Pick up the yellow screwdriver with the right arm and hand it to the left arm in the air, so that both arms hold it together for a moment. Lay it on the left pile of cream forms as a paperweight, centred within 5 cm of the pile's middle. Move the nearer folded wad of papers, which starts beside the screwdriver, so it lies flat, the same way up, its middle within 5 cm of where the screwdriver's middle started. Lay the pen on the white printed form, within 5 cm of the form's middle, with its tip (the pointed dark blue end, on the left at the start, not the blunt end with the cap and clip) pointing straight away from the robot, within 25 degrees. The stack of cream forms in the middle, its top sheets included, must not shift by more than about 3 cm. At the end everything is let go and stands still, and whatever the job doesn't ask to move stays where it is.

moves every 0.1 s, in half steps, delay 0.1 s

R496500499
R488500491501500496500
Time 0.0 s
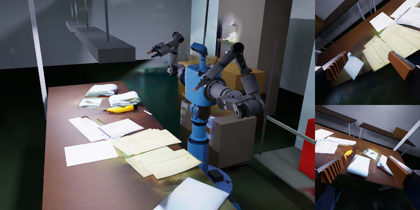C520 R483596822414538466455475586068 L547599586428565475502539592068

R478500485503502492500
R466502477504504489500
R454506468504506484500
R442516460505506481500
R433526450508504479500
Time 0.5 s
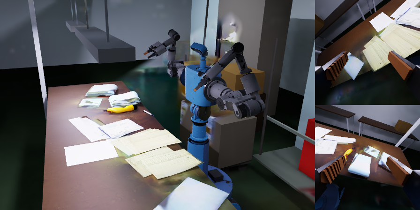C520 R474597816417548470456479587068 L547599586428565475502539592068

R428538440508504477500
R424552429508504477500
R422568422509502476500
R425586415509500476500
R431604409509498476500
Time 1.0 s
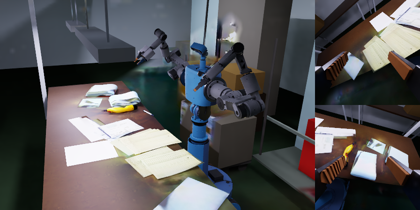C520 R454610799428566477456484588068 L547599586428565475502539592068

R441622406508496473500
R454632404506496472500
R469642405505496474500
R486644410504494476500
R501640417503494475500
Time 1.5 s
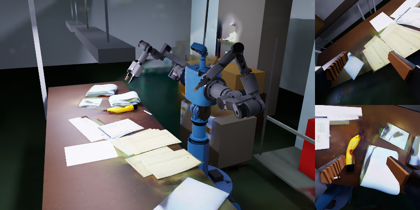C520 R441644775446582479452490587068 L547599586428565475502539592068

R510630425502494477500
R519616437501494481500
R523596449500496483500
R519568465500498487500
R515540478500498494500
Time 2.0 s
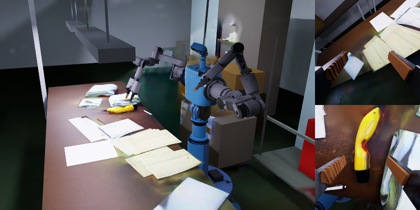C520 R443673759462590479449499586068 L547599586428565475502539592068

R508516490
R502504494
R501502496
hold
hold
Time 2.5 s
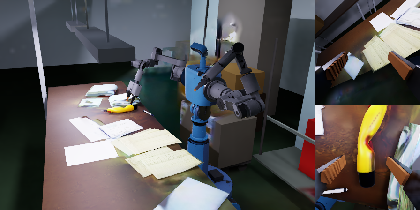C520 R444676757464591479449500586068 L547599586428565475502539592068

R499512497505494498500
R495524496512490496500
R498522495512494496500
R499522496505498498500
R497526497
R497528497
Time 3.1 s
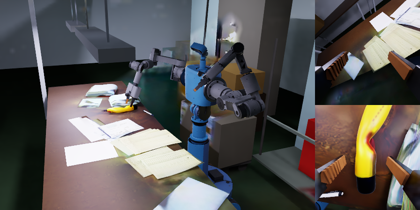C520 R443681756467593483445495583068 L547599586428565475502539592068

R497528497
R497528497
R497526497
R497518497
R499514497
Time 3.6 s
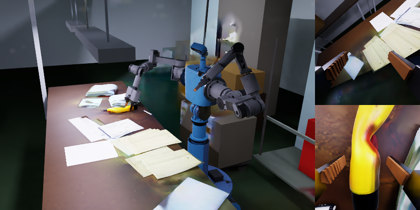C520 R442688756467593483445495583068 L547599586428565475502539592068

R501508498500498500460
R501502498500498500460
R501500498500500500460
R501500498500500500460
R500500500500500500460
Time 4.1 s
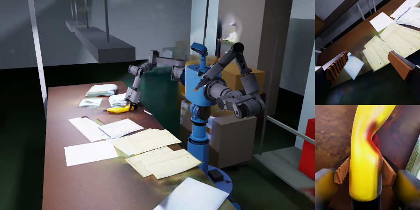C520 R442690755467593483445495583046 L547599586428565475502539592068

R502484501
R500466500
R508462490500488500490
R514464484500478500490
R520470480500472500490
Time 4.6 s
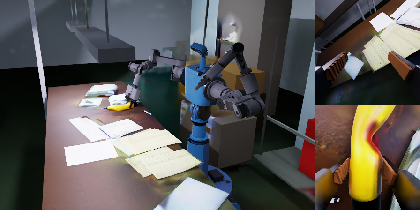C520 R443684754468593481440495580047 L547599586428565475502539592068

R524474475500466500490
R527478474498464499490
R527476474498464499490
R524476475500466500490
R525476473500466500490
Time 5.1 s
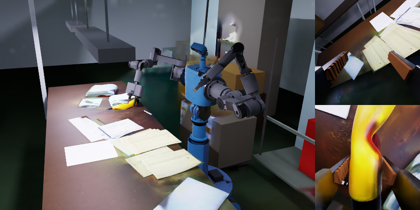C520 R450677748476593472417495555047 L547599586428565475502539592068

R527478474498464499490
R527476474498464499490
R527476474500466500490
R527478474500466500490
R527476474500464500490
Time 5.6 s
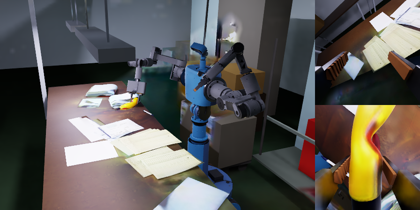C520 R457671741487593465403496523047 L547599586428565475502539592068

R527476474500464500490
R529478474500464500490
R529478474500464500490
R527476474500464500490
R527476474500464500490
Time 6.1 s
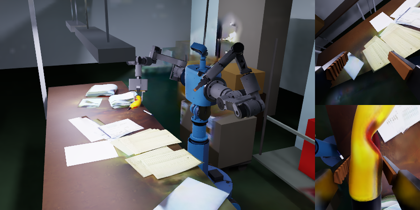C520 R464665734500593463401495488047 L547599586428565475502539592068

R529478474500464500490
R529478474501464498490
R529476474501464498490
R529476472498464499490
R529476472498464499490
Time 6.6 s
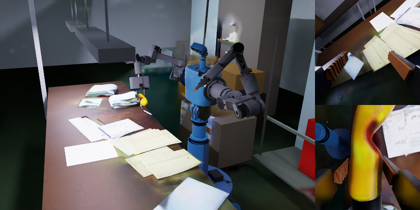C520 R472658727513593465411496454047 L547599586428565475502539592068

R529478474500464500490
R522484480502472501490
R516486485500482500490
R510492491500490500490
R503498497
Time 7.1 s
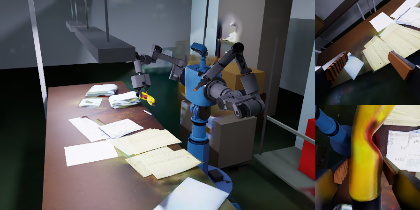C520 R477654722521593469425495434047 L547599586428565475502539592068

hold
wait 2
L497500503500502500500
L483498513498506495500
L466496530496514492500
L449494547495522490500
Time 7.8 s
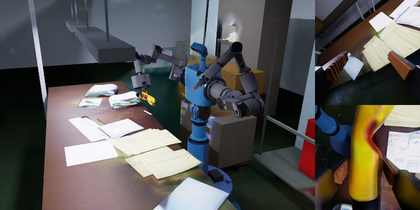C520 R477654722522593470426495433047 L544598588429566476506540592068

L432498563495528485500
L418506579494532483500
L410514595496536482500
L401526613499540480500
L398538629501542479500
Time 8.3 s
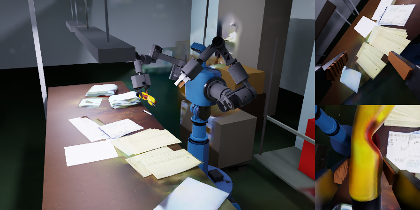C520 R477654722522593470426495433047 L523600608434575494538540583068

L398550644504546478500
L404562657508546479500
L414574665511544481500
L429580670513542481500
L444582671515538482500
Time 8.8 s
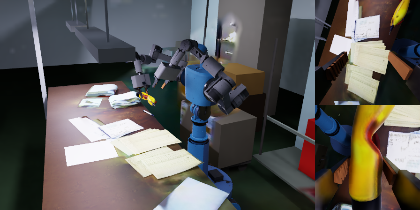C520 R477654722522593470426495433047 L498615649453585524575525561068

L456584671519536483500
L471578660519532488500
L485572646517526487500
L494562626515522488500
L499548602514518492500
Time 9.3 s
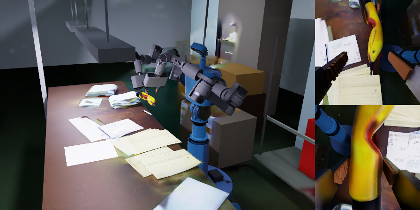C520 R477654722522593470426495433047 L489635691474583549592506538068

L502536575511512493500
L504520542506506496500
L503508516
hold
hold
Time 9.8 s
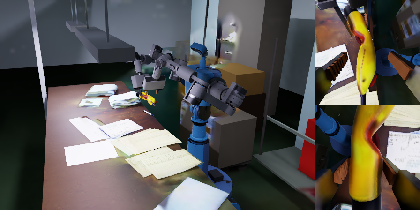C520 R477654722522593470426495433047 L489642704482581556595500531068

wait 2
R502486494
R504470489
R508462484
R509456482
R508464484
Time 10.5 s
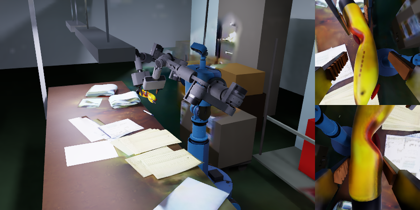C520 R478647719522593470426496433047 L489642704482581556595500531068

R507472488
R505482493
R503490497
R501496498
hold
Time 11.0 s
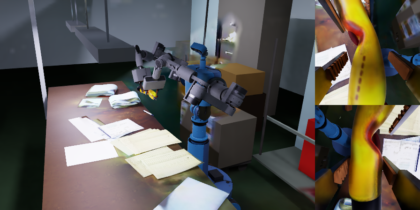C520 R479642717522593470426495433047 L489642704482581556595500531068

hold
hold
L500500500500500500460
L500500500500500500460
L500500500500500500460
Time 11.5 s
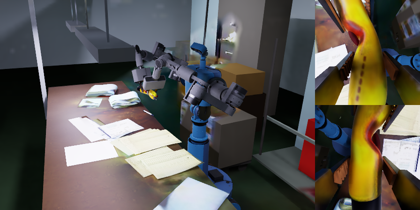C520 R479641717522593470426495433047 L489642704482581556595500531044

L500500500500500500460
L500500500500500500460
hold
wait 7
R500500500500502500522
R500500500500502500522
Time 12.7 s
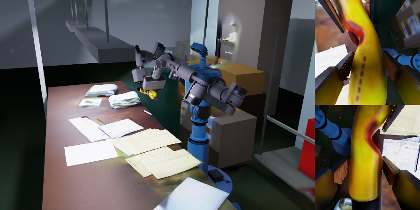C520 R479641717522593470426496433051 L489642704482581556595500531044

R500498500500500500513
hold
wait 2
R495478507
R491456514
R487444519
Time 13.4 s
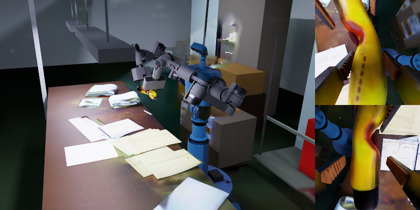C520 R479638718521593470426495433068 L489642704482581556595500531044

R486436520
R494464511
R502492501
hold
hold
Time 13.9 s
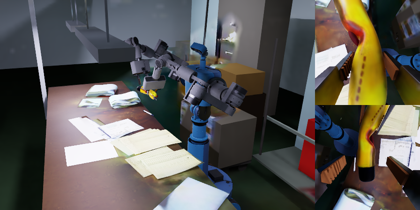C520 R477628721521593469426495433068 L489642704482581556595500531044

hold
L498500495
L490498479502496501490
L482498457503492503490
L475496433503488503490
L472498413504484501490
L469502397506482502490
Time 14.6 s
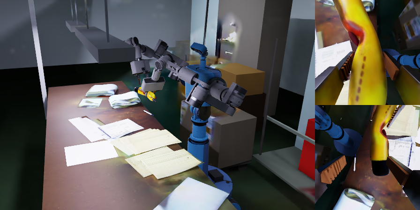C520 R477628721521593470426495433068 L486641694477579556593500537044

L470506378506478502490
L477514366506476502490
L481520355505474504490
L490528347504472501490
L502536337504470501490
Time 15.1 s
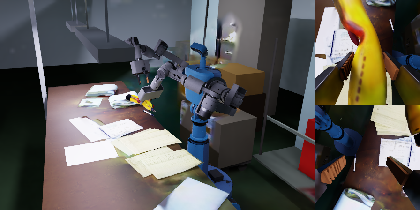C520 R477628721521593470426495433068 L479645659463576554583500556044

L516544335502468501490
L528552336503468499490
L539556340503468499490
L551558350501468498490
L562560359499470497490
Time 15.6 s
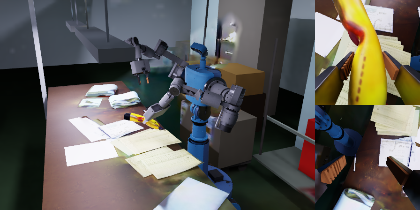C520 R477628721521593470426495433068 L486658616450575542563499578044

L571560370498470495490
L574558384498470495490
L576554398497474497490
L575548412498476495490
L572544426498478495490
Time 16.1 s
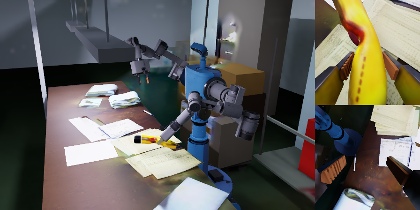C520 R477628721521593470426495433068 L505674585444578527541499591044

L564536442497482497490
L553528455497486497490
L539520470499490497490
L521510482
L507504492
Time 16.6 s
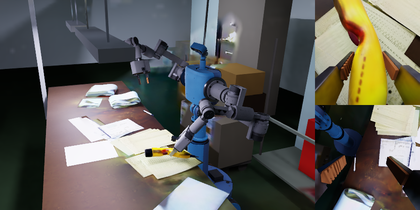C520 R477628721521593470426495433068 L518681573443580517529499596044

hold
hold
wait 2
L500512500
L500524500
L502528501
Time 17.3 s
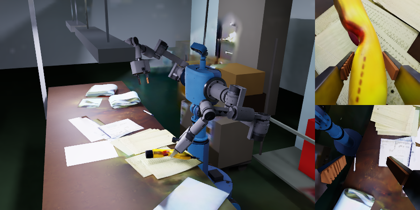C520 R477628721521593470426495433068 L519683572443580517528500596044

L502522501
L500516500
L500512500
L500506500500500500524
L500502500500500500524
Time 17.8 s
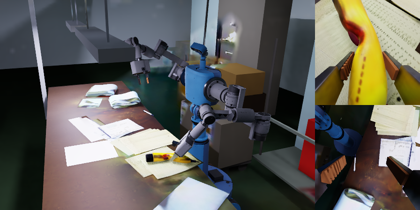C520 R477628721521593470426495433068 L519688573443580517528499596048

L500500500501500498515
hold
hold
hold
L503480499
L505460498
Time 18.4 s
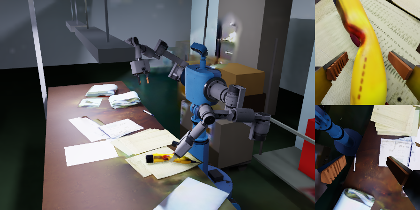C520 R477628721521593470426495433068 L519687572443581517528499596067

L510434497
L512408496
L514406497
L512410496
L505448498
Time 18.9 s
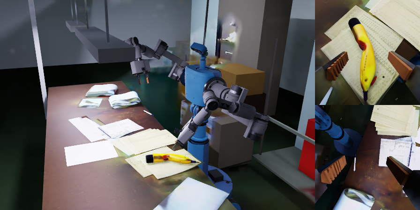C520 R477628721521593470426495433068 L522667571443581517528499596067

L500488500
hold
hold
R497506501
R489520507499500497500
R481536512
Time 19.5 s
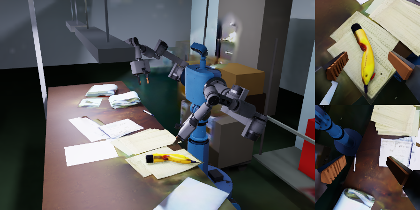C520 R476629721522593469426495433068 L522663571443581517528500596067

R476554519499504497500
R474570525498504495500
R476582532498504495500
R482592538498504495500
R491596542496504492500
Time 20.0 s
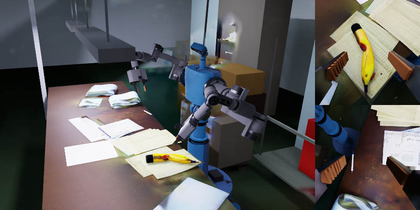C520 R471647727524591467424497435068 L522663571443581517528500596067

R503598544496504492500
R515596546496504494500
R524590545496504494500
R530580541496504494500
R534566536496504494500
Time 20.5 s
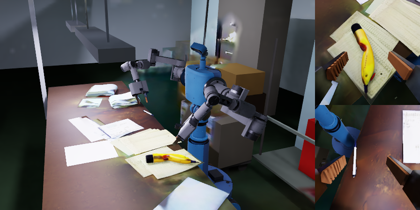C520 R474672739529589463422499437068 L522663571443581517528500596067

R531552531498504495500
R524538522497502497500
R515522512
R507508505
hold
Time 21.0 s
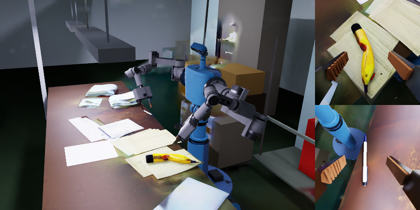C520 R481683744531587461421500438068 L522663571443581517528500596067

hold
hold
hold
R503512499500500500474
R506522496501500498474
R508526496501500498492
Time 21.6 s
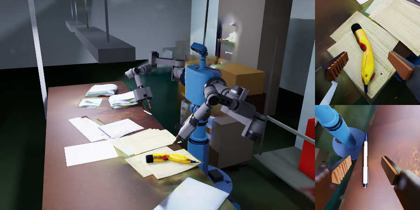C520 R481685744531587461421500438047 L522663571443581517528500596067

R505520498
R503518497500500500485
R504524495500500500485
R503520497500500500492
R503512499500500500495
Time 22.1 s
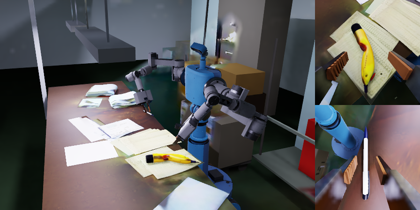C520 R482690743531587461421501439029 L522663571443581517528500596067

R500504500500498500472
R500500500500498500473
R500500500500500500495
R500500500500500500495
R500500500500500500495
R500488500
R500476500
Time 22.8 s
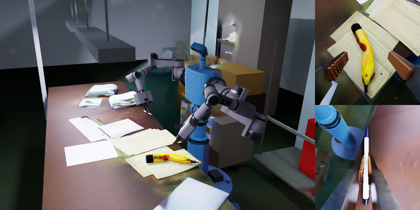C520 R483691743531587461421501438006 L522663571443581517528500596067

R486460480499516497495
R474446461498532493495
R470442455498534493495
R470442455498534495495
R484466475499518497495
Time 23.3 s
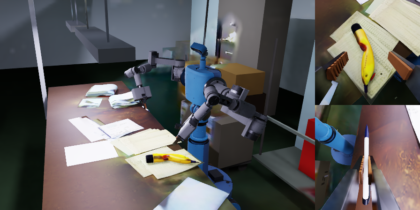C520 R477679736526585454410505457006 L522663571443581517528500596067

R496492494
hold
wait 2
R498500499
R492502493500506500495
R484504486503512499495
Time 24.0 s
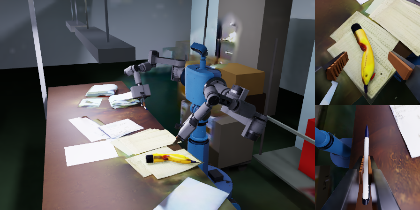C520 R475676733524585452407505463006 L522663571443581517528500596067

R476508478505518498495
R470510472506524496495
R465510468506528496495
R461512462508530496495
R458512457506534496495
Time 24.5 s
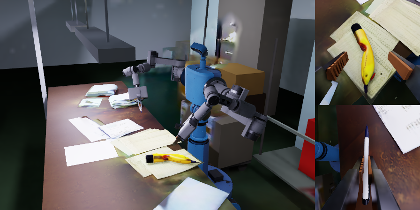C520 R468678726516586452402510484006 L522663571443581517528500596067

R458512453505538498495
R455512449505540498495
R456512446504542495495
R459512444502544494495
R459510442499544496495
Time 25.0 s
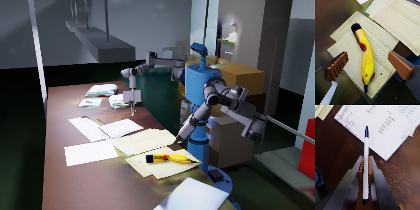C520 R455682713501588453404514524006 L522663571443581517528500596067

R461508443497544497495
R464508442497544497495
R467508445497544497495
R471504445493542495495
R475502446493538495495
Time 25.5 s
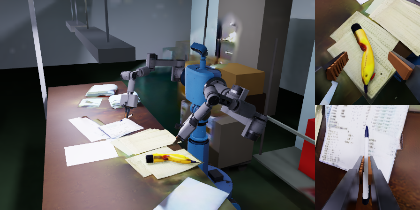C520 R444684698484587453424520562006 L522663571443581517528500596067

R481502448492538497495
R486500452491536497495
R485500458491532497495
R490500462490528498495
R495498466490524498495
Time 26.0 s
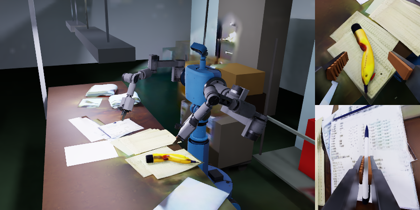C520 R439684686471584454451528583006 L522663571443581517528500596067

R495498473492520497495
R496498477494516498495
R499498485496510499495
R499498491498506499495
hold
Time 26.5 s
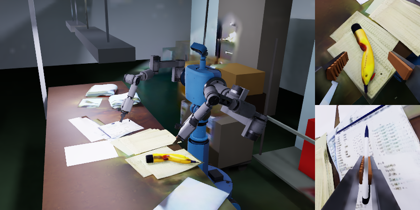C520 R438683680465582454465534587006 L522663571443581517528500596067

hold
hold
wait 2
R499512497
R498524495499500502495
R498528495
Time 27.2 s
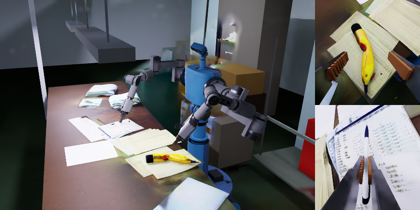C520 R437685680465582454466534587006 L522663571443581517528500596067

R499518496
R501510498
R500508500
R500506500500498500514
R500502500500498500514
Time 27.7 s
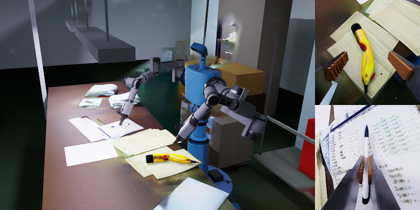C520 R437689679464581454465534587010 L522663571443581517528500596067

hold
hold
hold
hold
R505482508
R511464517
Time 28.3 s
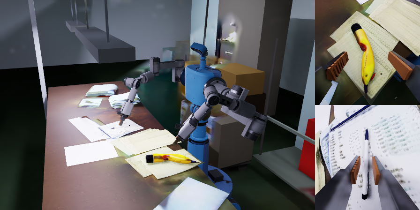C520 R438688679465581454465534587019 L522663571443581517528500596067

R514436537500514494535
R516416555500526487535
R518410560502526488524
R518408562502528488514
R517406559500528487500
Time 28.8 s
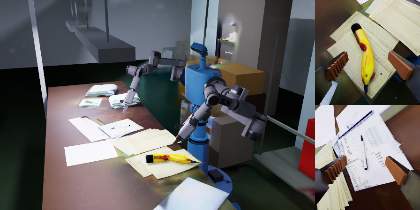C520 R442670691464585461484536592066 L522663571443581517528500596067

R518408560500528487500
R518408562502528488500
R518408560502528488500
R512448532501516492500
R504484508
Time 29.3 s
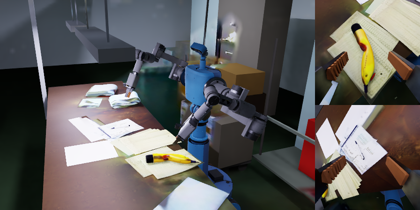C520 R447647707466589471512535593067 L522663571443581517528500596067

hold
hold
hold
R490500511500502500500
R465504543499512496500
R437506585500524489500
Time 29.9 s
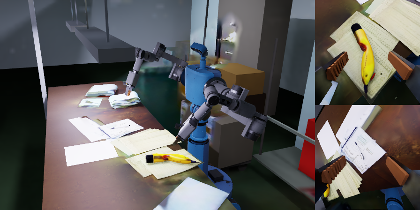C520 R446646709466590471515535592067 L522663571443581517528500596067

R417512627501534485500
R408522664502542484500
R408534699501548479500
R423542721501554475500
R446550736501556473500
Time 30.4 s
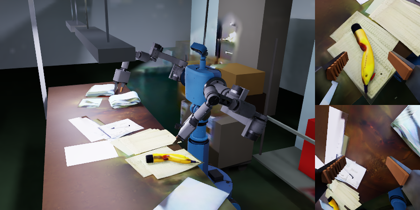C520 R424652751473595484552529580067 L522663571443581517528500596067

R471558741501556473500
R496558733501554473500
R519558716501550473500
R536552688501546475500
R542542652501538479500
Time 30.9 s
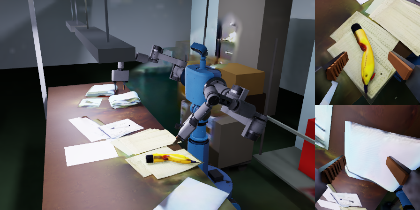C520 R422666811493600494589509545067 L522663571443581517528500596067

R537530607501526485500
R523518564499516491500
R508508524499506497500
R501502504
hold
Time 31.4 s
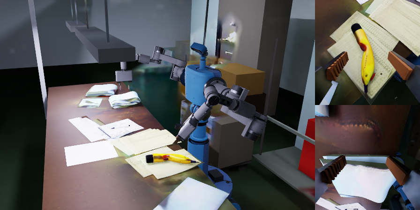C520 R428672831501600495596500529067 L522663571443581517528500596067

hold
hold
R501512498
R501524496
R501526496
R501528498
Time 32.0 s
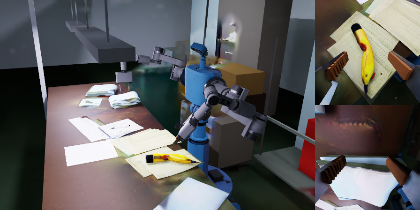C520 R428675830501600495596500529067 L522663571443581517528500596067

R501528498
R503526497
R501522496501502498500
R506514489501504498500
R511508481500506500500
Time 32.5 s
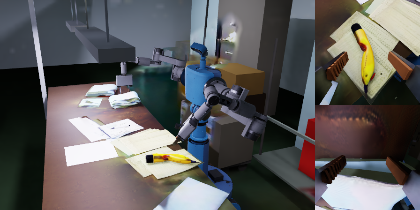C520 R429682829502600495596500528067 L522663571443581517528500596067

R512506479500506500500
R513508477500506500500
R513508477500508500500
R513506477500508500500
R511506481
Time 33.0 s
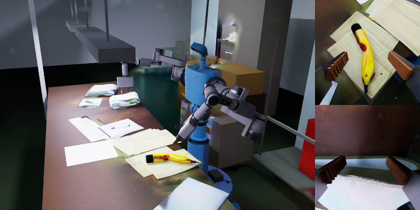C520 R432684823502600495598500522067 L522663571443581517528500596067

R511504481500506500500
R515500478500510500500
R515500476500512500500
R513500475500512500500
R513500477500510500500
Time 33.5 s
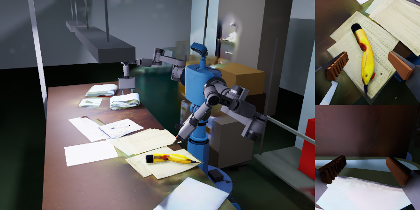C520 R436684817501600495599499513067 L522663571443581517528500596067

R513500477500510500500
R511500483500506500500
R509498482500508500500
R511498476500510500500
R512500474500510500500
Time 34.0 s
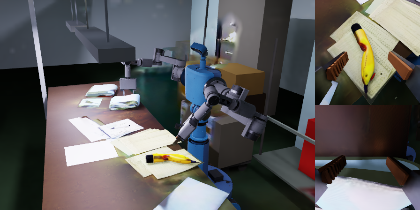C520 R439684812501600496600499504067 L522663571443581517528500596067

R509500476499510502500
R510500474499510502500
R510500474500512500500
R507500481500508500500
R507500481500506500500
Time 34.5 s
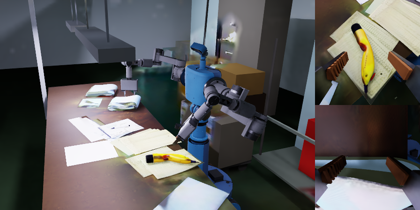C520 R441685806500600496600500494067 L522663571443581517528500596067

R506500477500510500500
R506500472500512500500
R506500472500510500500
R508500473500510500500
R508500471498512499500
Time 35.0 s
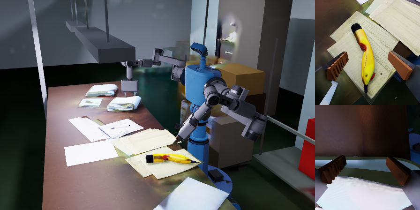C520 R443684799499600496599500484067 L522663571443581517528500596067

R505500481498508499500
R501500481
R498500476500504500500
R496500471
R496500471500504500500
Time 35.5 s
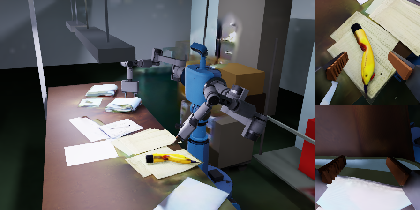C520 R444684793499600495598499478067 L522663571443581517528500596067

R498500471
R498500471500504500500
R498500471
R495500473
R493498472
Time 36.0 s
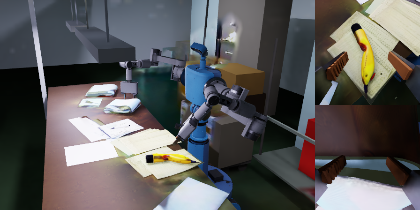C520 R443684786499600495597499475067 L522663571443581517528500596067

R494500470
R493500472
R493500472
R493500472
R493500472
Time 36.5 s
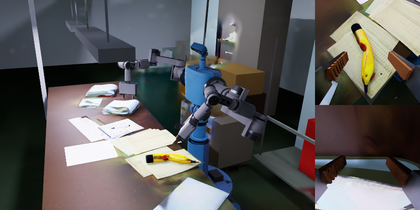C520 R441684778499600495597499475067 L522663571443581517528500596067

R496500477
R501492498
R505484515
R516450527
R526420533
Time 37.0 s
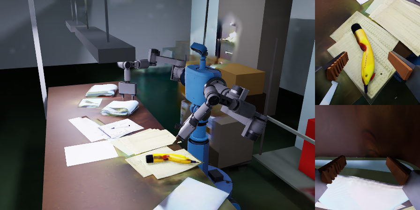C520 R442681777500600495597499475067 L522663571443581517528500596067

R533410531
R538412529
R522450516
R504490506
hold
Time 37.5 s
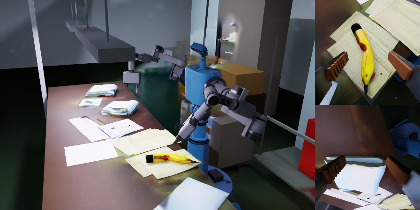C520 R449663783500600495597499475067 L522663571443581517528500596067

hold
hold
hold
hold
hold
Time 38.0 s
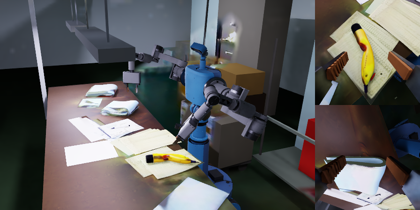C520 R449663783500600495597499475067 L522663571443581517528500596067

hold
hold
hold
hold
hold
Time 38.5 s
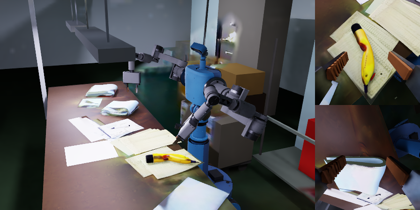C520 R449663783500600495597499475067 L522663571443581517528500596067

hold
hold
hold
hold
hold
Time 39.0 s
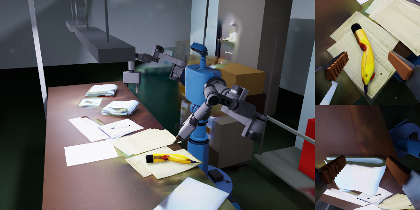C520 R449663783500600495597499475067 L522663571443581517528500596067

done
